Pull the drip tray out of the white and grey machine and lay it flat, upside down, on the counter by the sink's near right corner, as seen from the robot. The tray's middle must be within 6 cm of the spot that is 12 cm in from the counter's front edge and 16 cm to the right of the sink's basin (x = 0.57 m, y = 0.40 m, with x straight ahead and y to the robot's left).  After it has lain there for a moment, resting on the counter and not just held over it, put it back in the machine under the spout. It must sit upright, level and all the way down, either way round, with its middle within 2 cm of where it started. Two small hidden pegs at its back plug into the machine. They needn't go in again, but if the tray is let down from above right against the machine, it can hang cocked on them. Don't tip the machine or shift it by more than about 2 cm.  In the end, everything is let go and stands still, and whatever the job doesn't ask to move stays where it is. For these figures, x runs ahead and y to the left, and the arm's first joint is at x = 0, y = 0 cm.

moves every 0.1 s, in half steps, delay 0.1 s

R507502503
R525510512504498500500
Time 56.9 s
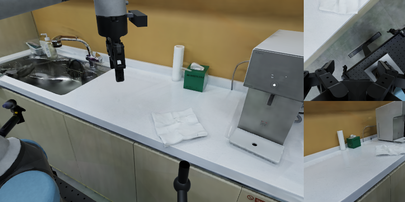C531 R473560387499600501532501405085

R553520525507494499500
R588536539512490497500
R627552550517486497500
R663570558522482495500
R697586557527478490500
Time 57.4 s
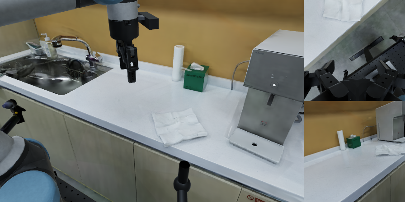C531 R484564392501600507537506407085

R722600549530474488500
R744614535533470482500
R692592519525476485500
R701600504525476481500
R707606487524474476500
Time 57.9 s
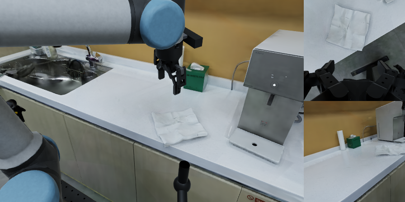C531 R517577398507597522549516415085

R725620466525472470500
R678598469520476476500
R682604451518476471500
R678608435517474468500
R681614419515474463500
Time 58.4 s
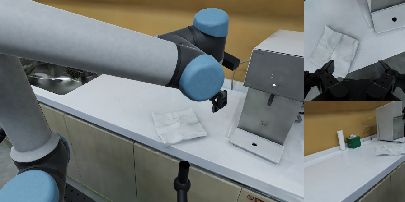C531 R547592394517593534563517424085

R676618406514474460500
R660614398511474459500
R638604399507476461500
R610592406505480465500
R584574420502484472500
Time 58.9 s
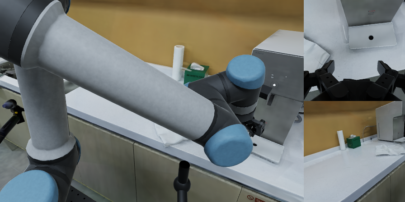C531 R572608380530585542575506434085

R557556439503488479500
R534538461501492487500
R517526477501496494500
R506516487
R501512494
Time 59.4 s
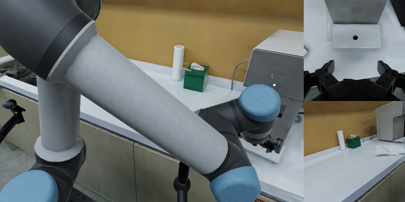C531 R579614373536582544578499437085

R499508497
R496508498
R496506500
R497506501
hold
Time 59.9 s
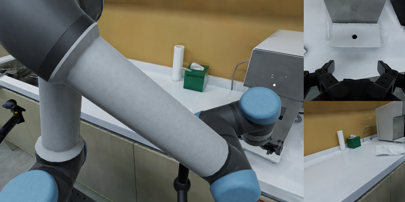C531 R579615373536582544578500437085

hold
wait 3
R514504513501500498500
R547520546505500494500
R587546592511500490500
R615572636515500487500
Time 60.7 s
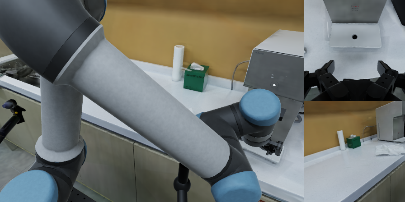C531 R581616374536582545578500437085

R621588661518500486500
R601584649517500488500
R569562612513500491500
R541540572507500494500
R521520541
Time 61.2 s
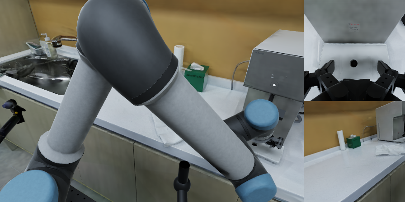C531 R597628395541575551578500437085

R510508520
R506502511
R504500506
R503498504
hold
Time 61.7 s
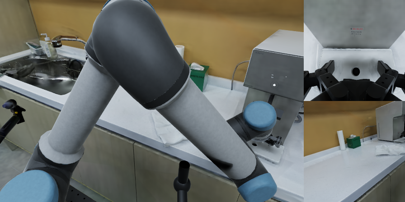C531 R598629398542575552578500437085

hold
hold
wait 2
R501502498500500500469
R501504498500500500469
R501506498500500500469
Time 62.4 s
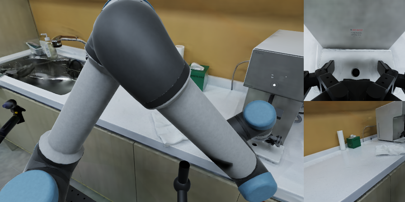C531 R598629398542575552578500437085

R503506499
R503506499500500500478
R503508499500500500493
R503508499
R503508499
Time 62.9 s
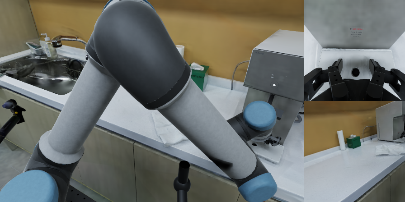C531 R598630398542575552578500437054

R504510500
R504508500
R504508500
R503508499
R502508501
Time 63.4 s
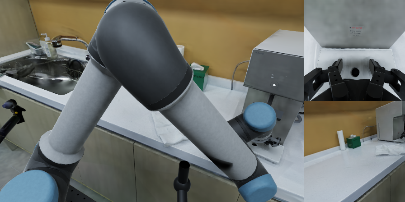C531 R599631398542575552578500437054

R500510500
R500510500
R500510500
R500512500
R500512500
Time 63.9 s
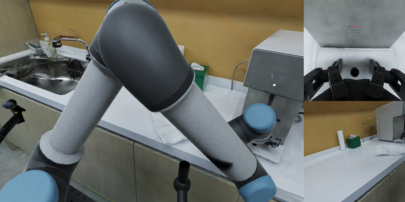C531 R599632398542575552578500437054

R500512500
R500512500
R500500500
hold
R498498499
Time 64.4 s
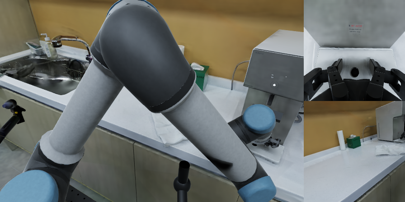C531 R599632398542575552578500437054

hold
R496504498
R496508498
R495510497
R495510497
R495510497
R495510497
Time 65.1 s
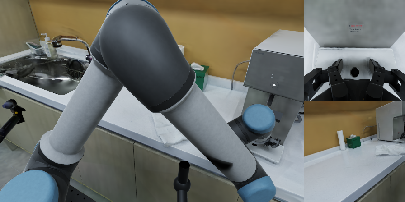C531 R599632398542574552578499437054

R494510495
R492510494
R491510491
R489510490
R489510490
R487510490
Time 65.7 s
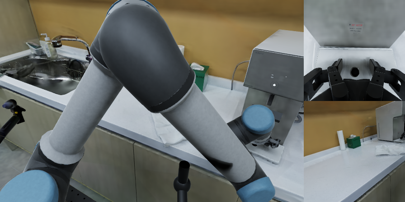C531 R598632397543574552578499437054

R487510490
R487510490
R489510490
R489510490
R489510490
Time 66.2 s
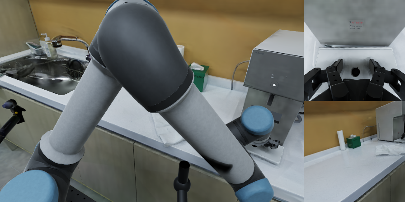C531 R598632396543574552578499437054

R489510490
R491510491
R491510491
R491510491
R489510490
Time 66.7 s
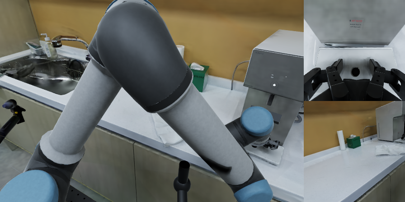C531 R597632396543574552578499437054

R489510490
R490510493
R492510494
R493510497
R493510497
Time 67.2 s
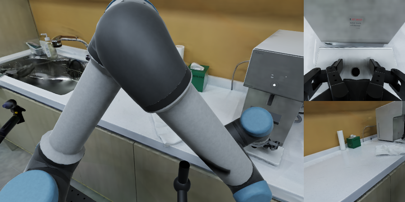C531 R596632395543574552578499437054

R493510497
R493510497
R493510497
R493510497
R492508494
R490508493
R487508490
R486508487
R482508483501502503500
R478508481
R477508478
R475508477501504503500
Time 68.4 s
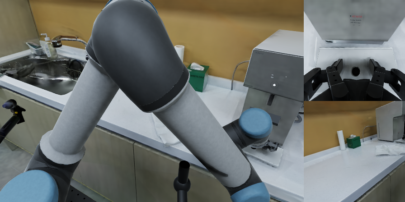C531 R595632393543574551577499437054

R475508477499506502500
R473508477499506502500
R474508475499508502500
R474508475499508502500
R476508476501510503500
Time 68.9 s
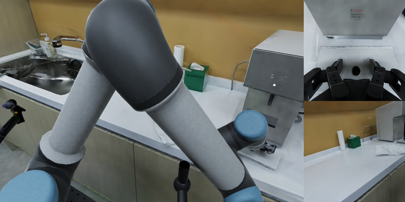C531 R592632390544574550576499435054

R476508476501510503500
R477508474501510503500
R477508474499510502500
R477508474499510502500
R477508474499510502500
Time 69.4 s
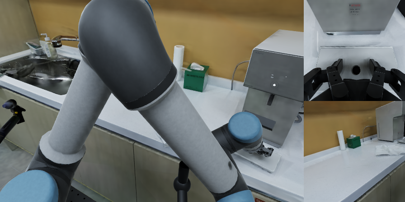C531 R589632387547574549573499432054

R477508474499510502500
R477508474499510502500
R477508474499510502500
R477506474499510502500
R476506476498510504500
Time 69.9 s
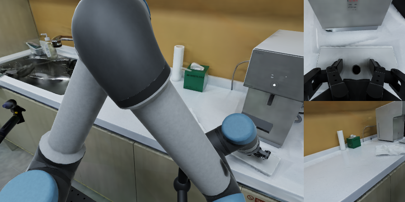C531 R586632384549574546570499428054

R476506476498510504500
R476506476501510503500
R477506474501510503500
R477506474501510503500
R477506474499510502500
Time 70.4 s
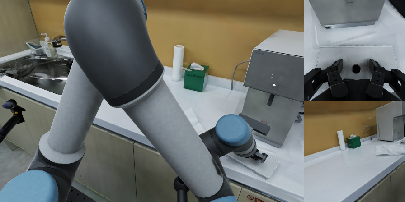C531 R583632381551574544566499425054

R481506480499508502500
R481506480499508502500
R482506481499506502500
R484506482499506502500
R484506482499506502500
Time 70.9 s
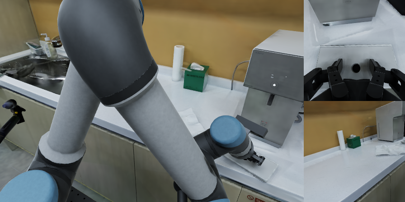C531 R581632379552574542564499423054

R486504482499506502500
R485504484499506502500
R487504485499506502500
R489504486
R489506486
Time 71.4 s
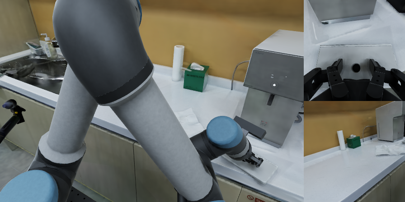C531 R579632377553574541562499421054

R488504488499504502500
R488506488
R490504489501504503500
R490506489
R492504489
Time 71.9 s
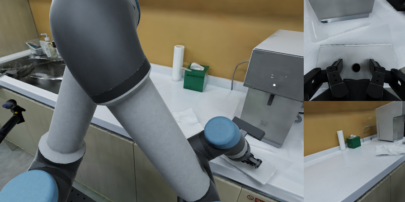C531 R578632376553574540561499421054

R492506489500504500500
R491506491
R491506491
R491506491499504502500
R492504489
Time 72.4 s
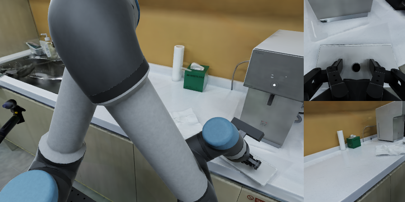C531 R578632375554574540560499420054

R490506489
R492506489501504503500
R491506491
R493506492
R494506495
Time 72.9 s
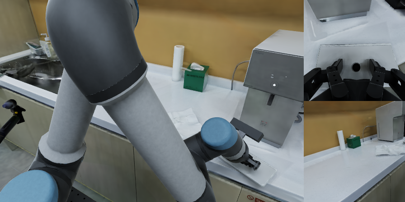C531 R577632374555574539559499419054

R495506496
R495506496
R495506496
R495506496
R495506496
R495500496
R495494496
R497482488507500508500
R500470482512500512500
R504460473523498522500
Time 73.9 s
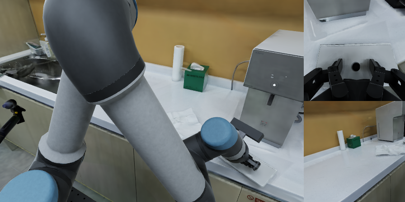C531 R577632373553575540558501419054

R508452464531496528500
R511450459539494534500
R513450453545494536500
R513458453547494537500
R513466453545496536500
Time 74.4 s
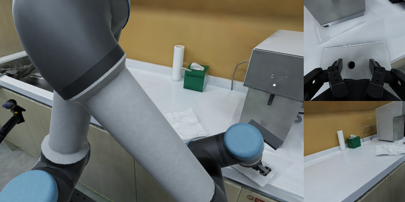C531 R578626368540575554558525423054

R511474463536496528500
R511482463534496527500
R512488464536496528500
R512494459537496530500
R513498458540496532500
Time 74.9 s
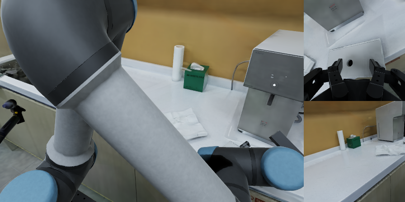C531 R579624362526569568554548431054

R514500456541496535500
R514500456541496535500
R515500454543496536500
R515500454543496536500
R515500454543496536500
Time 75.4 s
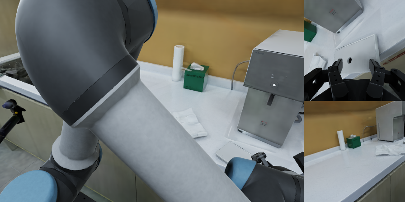C531 R581624356514558580546568443054

R515500454543496536500
R515500454542496533500
R517502455542498533500
R514508460540498532500
R514512465540498532500
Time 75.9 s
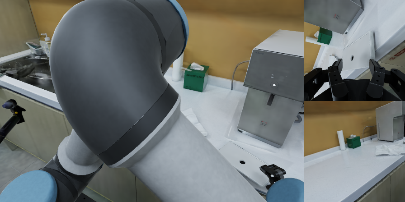C531 R582625349501540592532587462054

R512522475538498531500
R510530483537498530500
R507536490533498529500
R507542494533498529500
R506534496524500520500
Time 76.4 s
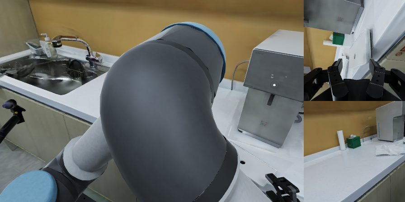C531 R583629346494522597518596480054

R505534498524500520500
R505532498522500519500
R505528498518500517500
R504530500518500517500
R505528503518500517500
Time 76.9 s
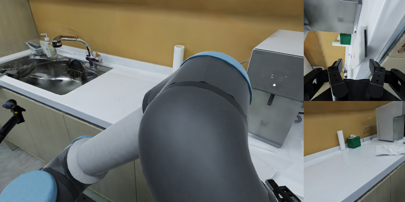C531 R583633346491510599508599491054

R505526504517500515500
R504522511515500511500
R502518514511500510500
R503514517508500506500
R502512514506502505500
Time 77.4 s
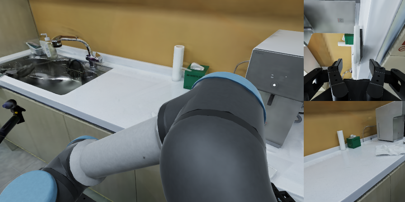C531 R583636347490502599501600499054

R501508516
R501506516
R503504517
R501504516
R501504516
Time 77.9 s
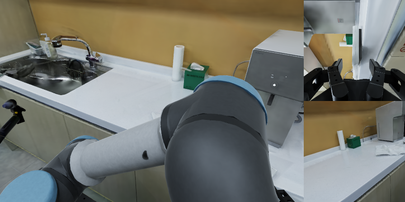C531 R583637350490500600500600500054

R500504515
R500504513
R501504512
R501504512
R501502512
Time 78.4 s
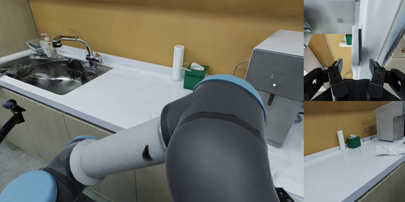C531 R583637351490500600500600500054

R501502512
R501502512
R502502510
R502502510
R502500510
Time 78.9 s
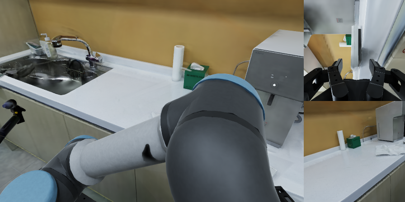C531 R583637353490500600500600500054

R500500509
R500500509
R500500509
R502500510
R503498508
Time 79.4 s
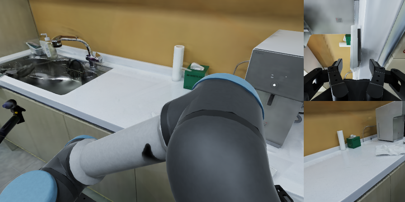C531 R583638354490499600499600501054

R504498506
R503498504
R503498504
R503498504
hold
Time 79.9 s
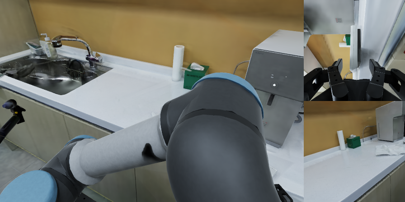C531 R583638354491499600499600501054

hold
hold
hold
hold
hold
R499498497500498500460
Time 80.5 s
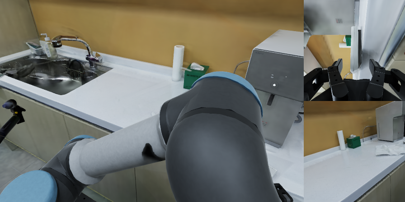C531 R583637355491500600500600500054

R499494497500498500460
R499494497500498500460
R498496499
R498496499500500500460
R498498499500500500469
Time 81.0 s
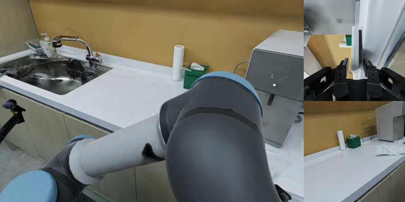C531 R583637355491500600500600500022

R498498499500500500478
R498500499500500500478
R498500499500500500478
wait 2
R501490498
R501478498
R501450498
R500428500
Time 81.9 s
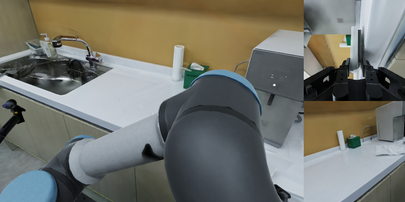C531 R583636355491500600500600500022

R490412507498502495490
R481402513499502488490
R455402530501506474490
R433404544503508461490
R414408557503512451490
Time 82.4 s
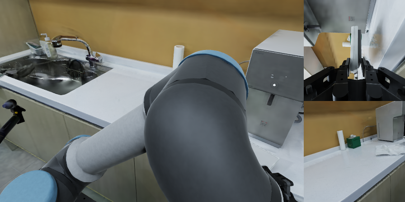C531 R580621356492500600507600500022

R401412566503514442490
R396416571502514439490
R395420573502514439490
R396422571501514441490
R396424571499514440490
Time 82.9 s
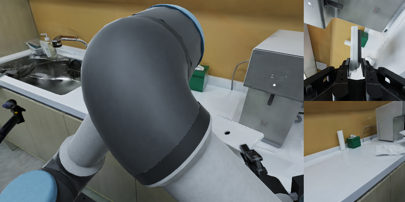C531 R564608366498500600536593500022

R395424573499514440490
R393422573498516437490
R390420574497516435490
R389418576497516435490
R390420574495516436490
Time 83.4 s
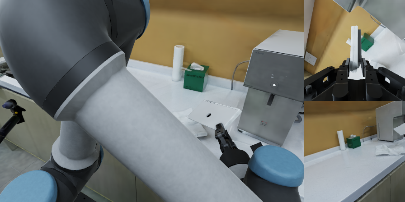C531 R548596377506500600564577496022

R394422572494514438490
R394424570493514439490
R397426569492514441490
R394424570493514439490
R392422571491516438490
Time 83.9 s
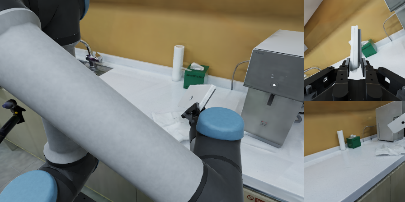C531 R532584387513501599585552489022

R388420574491516438490
R388420574489516438490
R389420572489516438490
R392422571489514439490
R395424568488514441490
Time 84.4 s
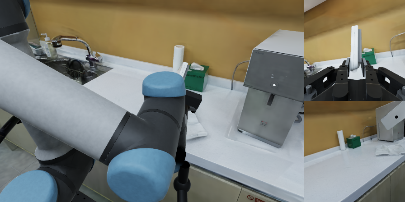C531 R517573397520500598595525481022

R399428565487514443490
R415440555487512452490
R430450545489510462490
R455466530492508474490
R474478519494504484490
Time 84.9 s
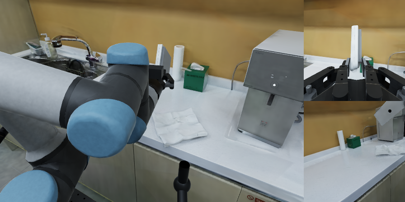C531 R501563407526500597596495474022

R489486510497504492490
R497492505
R501494503
R504496502
R504496500
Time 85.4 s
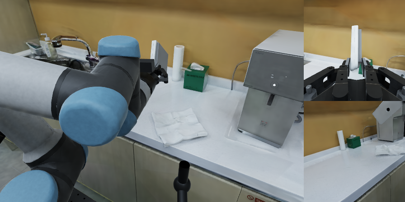C531 R499561408527500596596492473022

R504498500
hold
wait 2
R501504503501498498490
R502506510500498496490
R503512521498498490490
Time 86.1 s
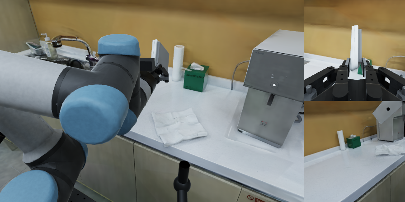C531 R500561408528500596596491473022

R502522538495500482490
R502532556492500474490
R499542577491500467490
R493552596487500461490
R484560614486500454490
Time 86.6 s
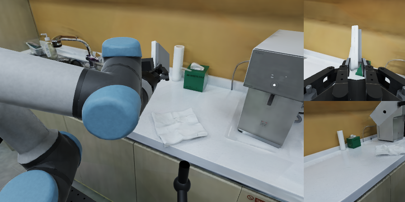C531 R500565416527500596594479473022

R469570631484500449490
R451580647482500443490
R430588659482500439490
R404598667482500434490
R379606669481500432490
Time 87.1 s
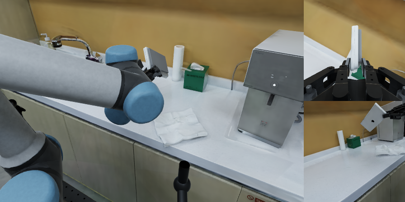C531 R495576437527501596584451476022

R350614664480498429490
R323620656480498429490
R354594613484498444490
R336596600484500444490
R319600585484500444490
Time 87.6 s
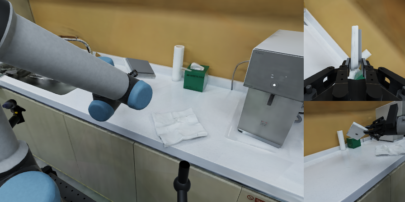C531 R473592459527501596563424483022

R291610574484500440490
R270620558483500437490
R315594537488500450490
R311594517488500450490
R310594500487500452490
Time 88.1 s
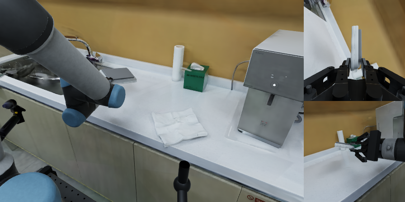C531 R446606469527500596540409489022

R302598485486500449490
R301600469486500449490
R313596457487500452490
R332586448487500456490
R357574446488500464490
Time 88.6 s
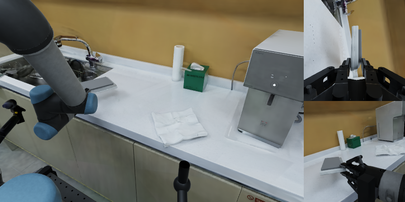C531 R415622466527500596513401496022

R388560452491500472490
R418544462494500480490
R450528474495500487490
R472516485497500492490
R486510493
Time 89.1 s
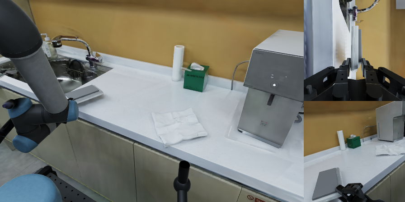C531 R401629460527500596501400500022

R493506497
R496504498
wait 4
R500506500
R500512500
R500516500
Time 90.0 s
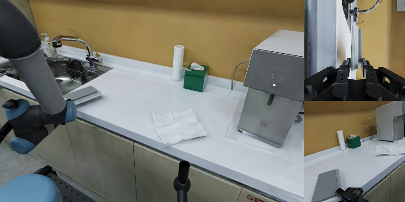C531 R400630460527500596500400500022

R501518498
R501518498
R501518498
R501518498
R501518498
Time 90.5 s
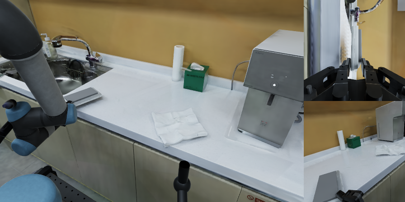C531 R400632460527500596500400500022

R501516498
R501514498
R501512498
R501510498
R501510498
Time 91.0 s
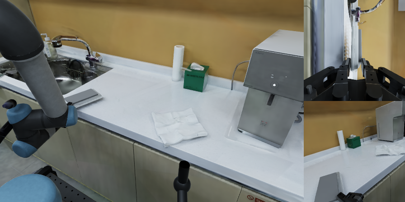C531 R400634460527500596500400500022

R501510498
R501510498
R501510498
R501510498
R503508499
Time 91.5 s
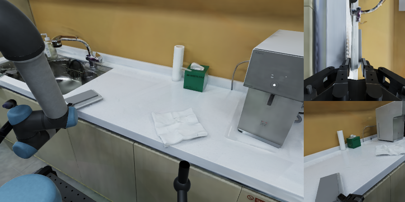C531 R400636460527500596500400500022

R502508501
R504508502
R505506504
R504506506
R504504506
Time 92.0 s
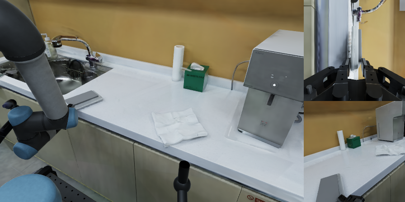C531 R400637460527501596500400501022

R504502506
R503502504
hold
hold
R499500502500498500532
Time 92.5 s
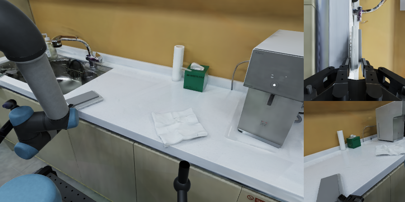C531 R401637460527501596500400501022

R499500502500498500532
R500500500500498500532
R500500500500500500532
R501500498500500500529
R501500498500500500514
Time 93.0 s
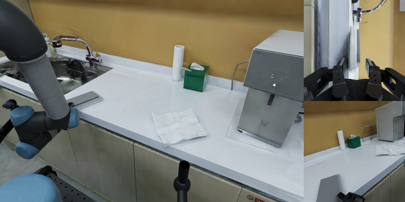C531 R401637461527500596500400500047

hold
hold
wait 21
R500498500500500500460
R500498500500500500460
R500498500500500500460
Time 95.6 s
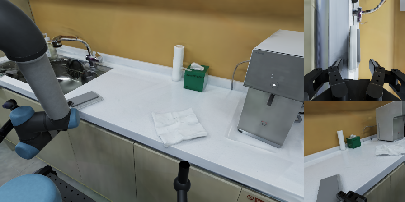C531 R401637461527500596500400500054

hold
R500498500500500500460
R500500500500500500470
R500500500500500500478
R500500500500500500478
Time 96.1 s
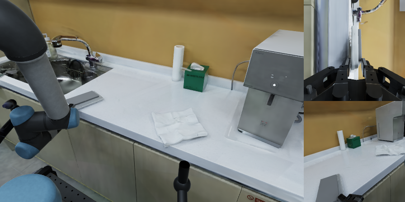C531 R401637461527500596500400500022

R500488500500500500478
R500474500
R508452497502500505490
R515432492503498508490
R540422481507496523490
R563418470510494536490
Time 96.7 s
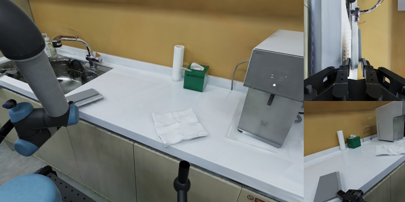C531 R402632460526500596502400500022

R580420460512492545490
R594424456513490552490
R601426450513490557490
R606426448511488561490
R610426445512488563490
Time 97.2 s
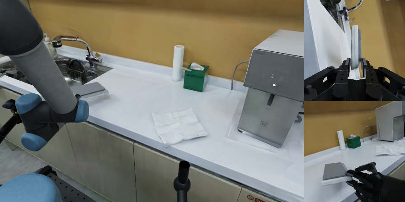C531 R415618455522500598527404494022

R612426444512488563490
R610428445511488562490
R607430446511488562490
R607430446509488562490
R608430444508488563490
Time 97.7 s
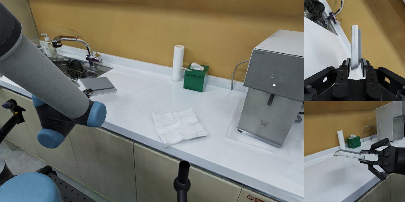C531 R430608448516500599554417491022

R604432447509488562490
R602434448507490561490
R585446456505492551490
R568456463505492542490
R545470475502494529490
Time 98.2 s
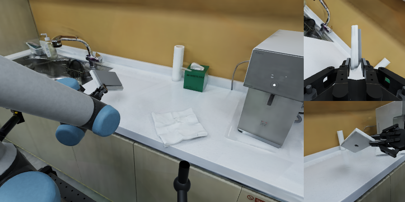C531 R447597440510500599579439492022

R527482484500496518490
R515492492499498511490
R508496497
R504498497
hold
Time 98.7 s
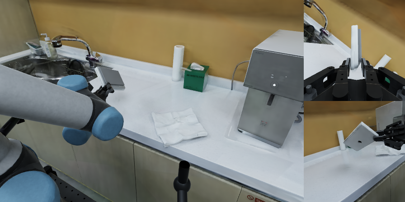C531 R450595438509500600584446493022

R504498502
R513496506502500505490
R525494512502500510490
R543492520502498519490
R563490525503498528490
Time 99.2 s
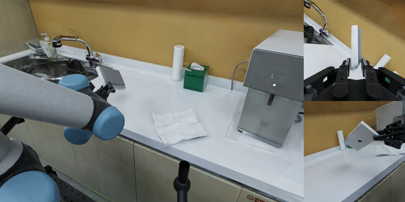C531 R452594438509500600585448493022

R585488531503496537490
R607488535504496544490
R627488535504496553490
R648490532503496559490
R667492525503494565490
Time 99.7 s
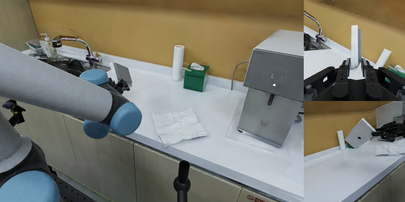C531 R467592443507500600595468494022

R685496516503494570490
R701502504503494574490
R716508486502494580490
R726516469502494585490
R734524448503494588490
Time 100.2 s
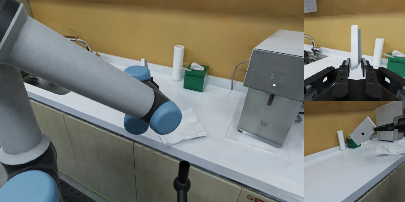C531 R496591444503500600600506497022

R740532427502492589490
R739540404501492591490
R684536418501494569490
R679542400500494571490
R676550384499494572490
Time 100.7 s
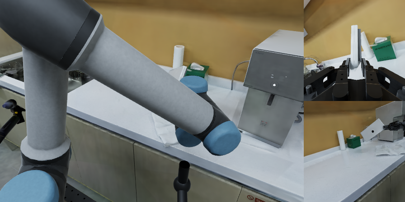C531 R529595433500500600588548500022

R685560359498494579490
R688568334499494583490
R644556367498494565490
R636562352498494565490
R626566340498494565490
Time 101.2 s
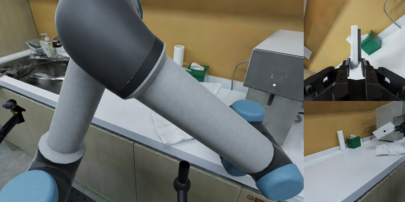C531 R555602413496500600564577502022

R623576321496494569490
R619582306497494572490
R607586300496494571490
R592586303496494569490
R575582312496494565490
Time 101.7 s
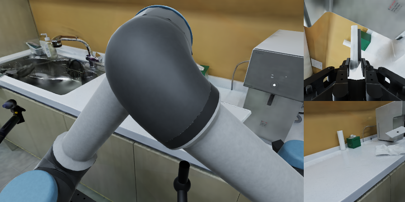C531 R573613385493500600533595502022

R559578327495496557490
R545570347497496549490
R534562370497496540490
R524552396498498532490
R517540426498498523490
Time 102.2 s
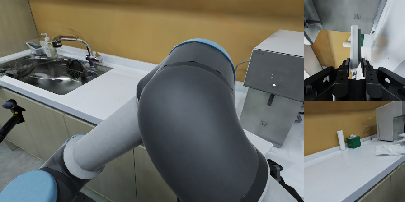C531 R581622361491500600506600501022

R509528453500498515490
R505520476500500509490
R502514490
R502510496
R500508500
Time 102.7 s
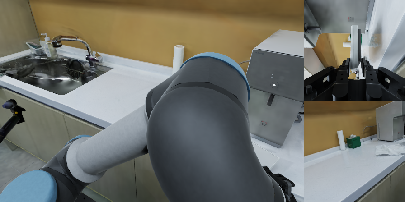C531 R582625355491500600500600500022

R499508502
R499508502
R501506503
R501504503
hold
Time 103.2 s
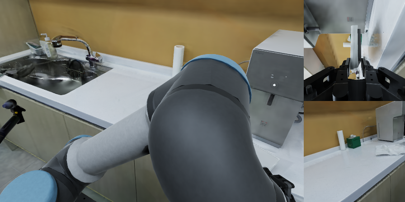C531 R582626355491499600500600501022

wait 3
R501506503
R500514500
R500522500
R500520500
R500522500
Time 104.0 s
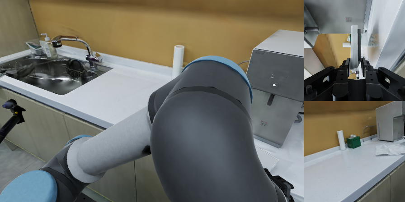C531 R582628355491499600500600501022

R500522500
R497522501
R497522501
R497518501
R497518501
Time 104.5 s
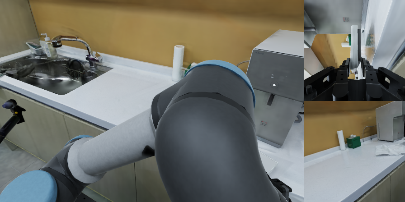C531 R582630355491499600500600501022

R497518501
R497518501
R499516502
R499516502
R500514500
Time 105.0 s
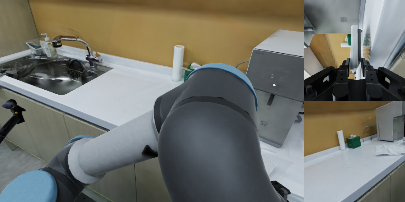C531 R582633355491499600500600501022

R498512499
R498510499
R498510499
R498510499
R498510499
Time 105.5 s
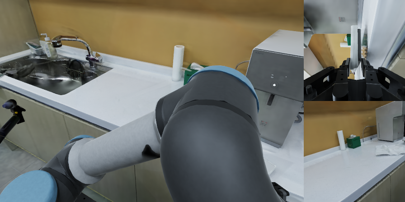C531 R582634355491499600500600501022

R498510499
R498510499
R498510499
R498508499
R498508499
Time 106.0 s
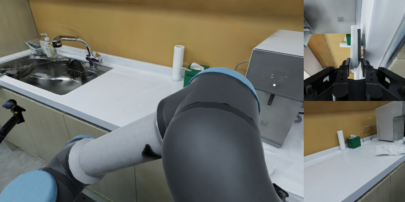C531 R582636355491499600500600501022

R498508499
R498508499
R498506499
R498504499
hold
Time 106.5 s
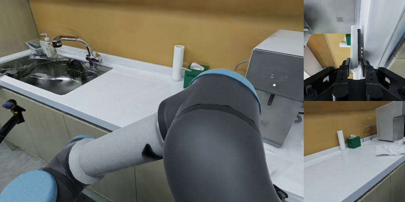C531 R582637355491499600500600501022

hold
R498502499499500502532
R498502499499500502532
R500502500499500502532
R500500500500500500532
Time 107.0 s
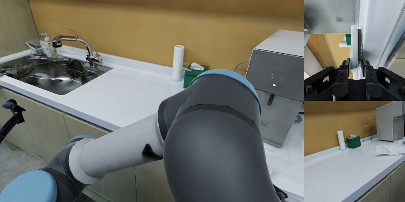C531 R582637355491499600499600500025

R500498500500500500529
R500498500500500500514
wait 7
R500498496
R502498492
R502498481
R502500472
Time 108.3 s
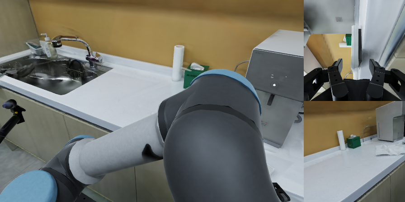C531 R582637355491499600499600501054

R504500464
R502500457
R499500460492498494500
R493502464487498490500
R484500477476498480500
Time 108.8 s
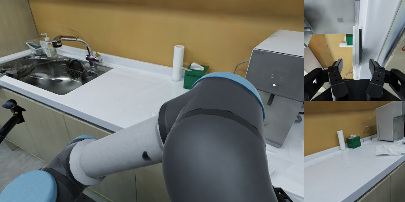C531 R582637350491501600500600499054

R476498489466498473500
R470496499460498468500
R466494506454498465500
R464492510452500462500
R463492513450500461500
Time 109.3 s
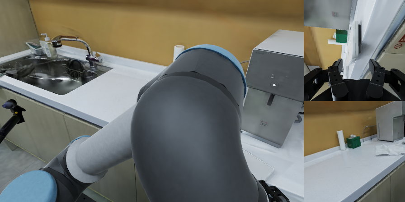C531 R579636349492518598513598483054

R462492515448500460500
R461492517446498459500
R461492517446498459500
R461492517447498458500
R465494519447500458500
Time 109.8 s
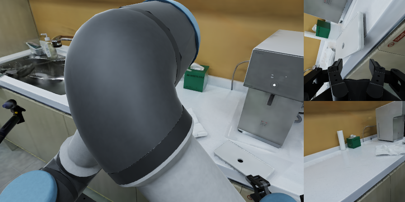C531 R573635351499547588534583456054

R468496521447500458500
R472500522446500459500
R476502524448500460500
R483502518461500471500
R484504519463500471500
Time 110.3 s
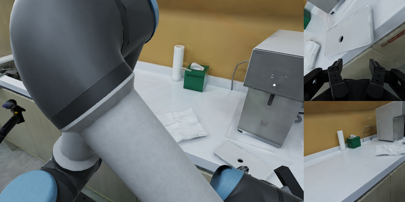C531 R568635354511568573549560437054

R487504518466500473500
R489504519468498474500
R489504519468498474500
R490504517467498476500
R490504517469500477500
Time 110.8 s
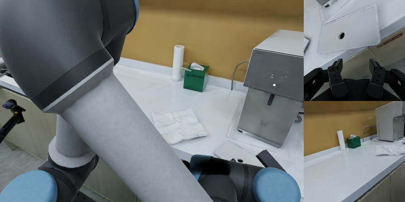C531 R566636357520577561556542429054

R491504515473500478500
R491502514474500479500
R492502512477500483500
R492502512479500484500
R493502510481500484500
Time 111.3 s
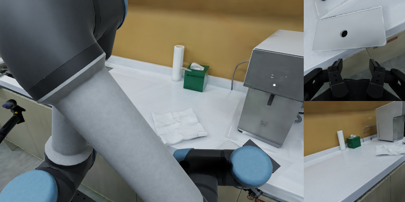C531 R565636359528582550560526424054

R493502510482500487500
R494502508484500488500
R495500506485500489500
R497500507487500490500
R497500507487500490500
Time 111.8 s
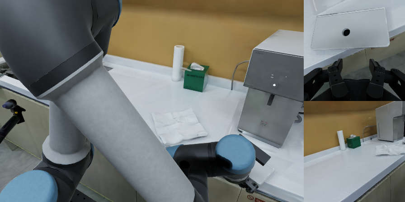C531 R564637360533584543561516423054

R497500507487500490500
R497502507487500490500
R497502507488500492500
R495502506488500492500
R496502505490500493500
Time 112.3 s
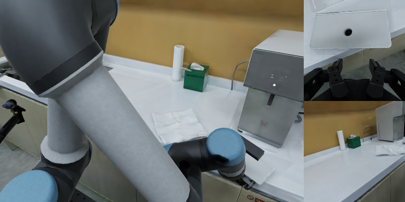C531 R564637361537584538562508422054

R496502505490500493500
R497500505488500492500
R497500505490500493500
R498500504492500494500
R498502504495500496500
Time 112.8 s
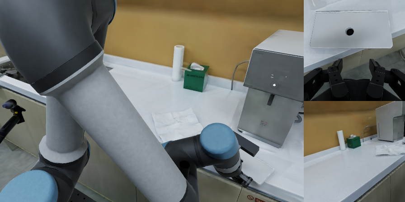C531 R563637362540585534562502422054

hold
hold
hold
hold
hold
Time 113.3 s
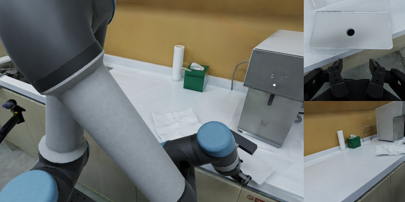C531 R563637362542585533562500422054

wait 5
R507498508
R512498517
R518498519
R521498521
R525498518500496500500
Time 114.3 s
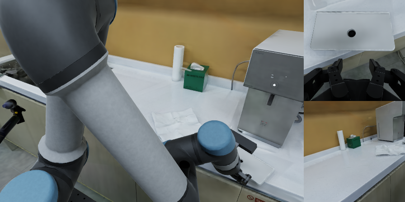C531 R564637364541585533562500422054

R525498516
R531498519500492500500
R535498521500490500500
R540498523500490500500
R543498527500488500500
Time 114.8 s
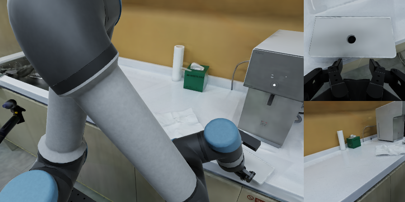C531 R568637366540585534564500423054

R539498525501490498500
R538496527501488498500
R538496527501488498500
R535496525501488498500
R536496528500488500500
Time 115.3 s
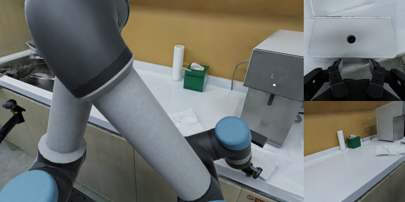C531 R574637369538585536568500427054

R536496528500488500500
R534496527502490501500
R534496527502490501500
R532496526503490499500
R530496525503490499500
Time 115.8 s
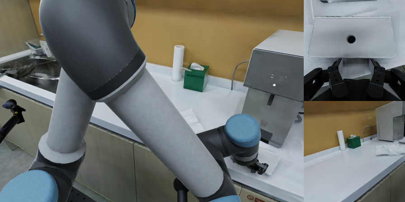C531 R578637373536585538572500431054

R527496523501492498500
R526498521501492498500
R524498520501492498500
R522498519500494500500
R520496518502494501500
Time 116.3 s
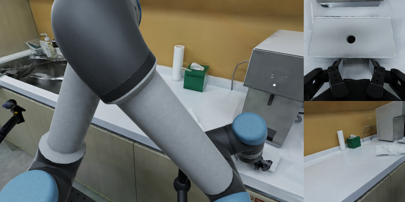C531 R582637376535585539575500433054

R517496517
R515496516502494501500
R514496513
R512496512
R512496512
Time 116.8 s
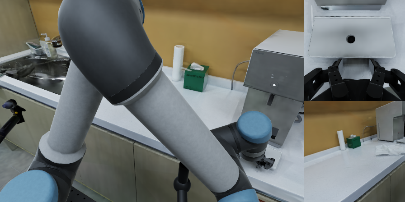C531 R584637377534585540576500435054

R510496511
R510496511
R508496511
R508498511501498498500
R508498511
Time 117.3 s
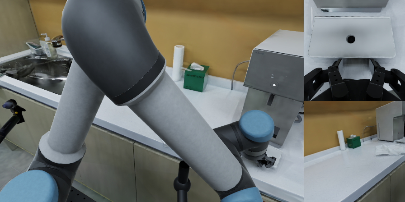C531 R585637378534585540576500436054

R508498511
R509496509
R509496509
R509496509501498498500
R509496509
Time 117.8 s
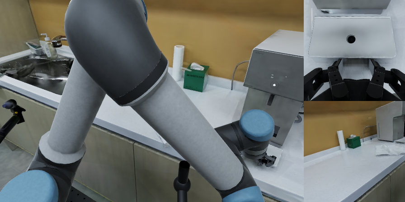C531 R586637380534585540577500436054

R509496509
R509496509
R508496506
R505496504
R503498504
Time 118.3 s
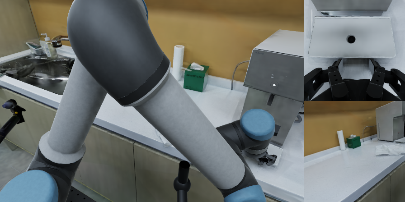C531 R587637380534585541577500436054

R503498504
R503498504
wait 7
R502500501
R503500504
R505500504
R505500504
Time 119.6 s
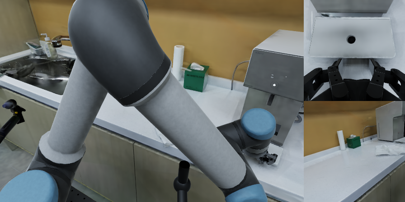C531 R588637381534585541577500437054

R505500504
R505500504
R505500504
R506500505
R505500504
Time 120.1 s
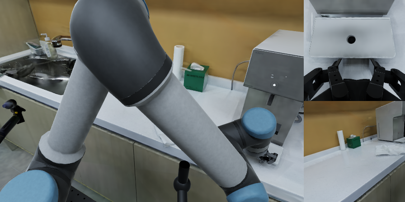C531 R588637382534585541577500437054

R505500504
R505502504
R505502504
R506502505
R505500503
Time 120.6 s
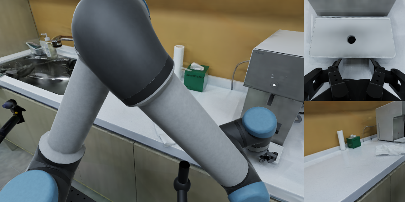C531 R589637383534585541577500437054

R500500500
R500500500
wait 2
R496498494
R490496489
R481480475500500500531
R473462463500500500531
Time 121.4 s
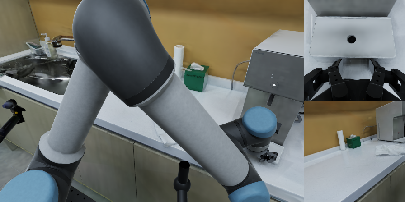C531 R588637383534585541577500437054

R465424453500500500531
R459392446500500500531
R457374445500500500522
R458366447501500498507
R466384455
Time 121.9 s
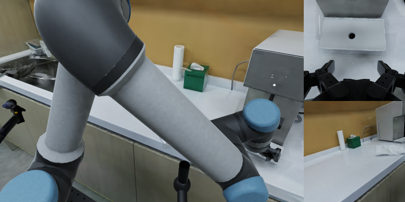C531 R583624376533585541577500437085

R470404464
R481434475
R488458483
R492476489
R494488493
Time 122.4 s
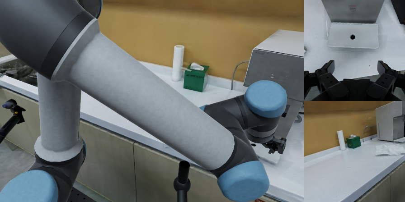C531 R580613372534585542578500437085

R498492495
R497496496
hold
hold
hold
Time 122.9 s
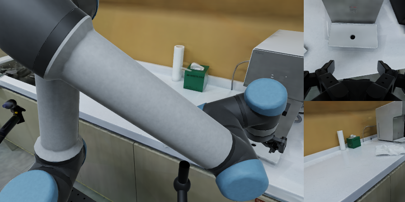C531 R579612371534584542577500437085

hold
hold
hold
hold
hold
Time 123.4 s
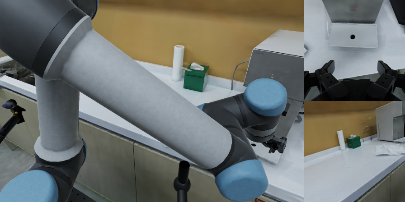C531 R579612371534584542577500437085

hold
hold
hold
hold
hold
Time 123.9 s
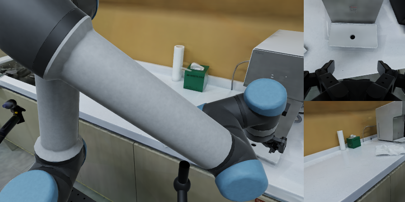C531 R579612371534584542577500437085

hold
hold
hold
hold
hold
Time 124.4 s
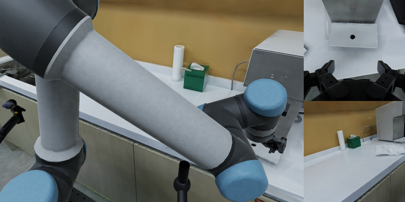C531 R579612371534584542577500437085

done
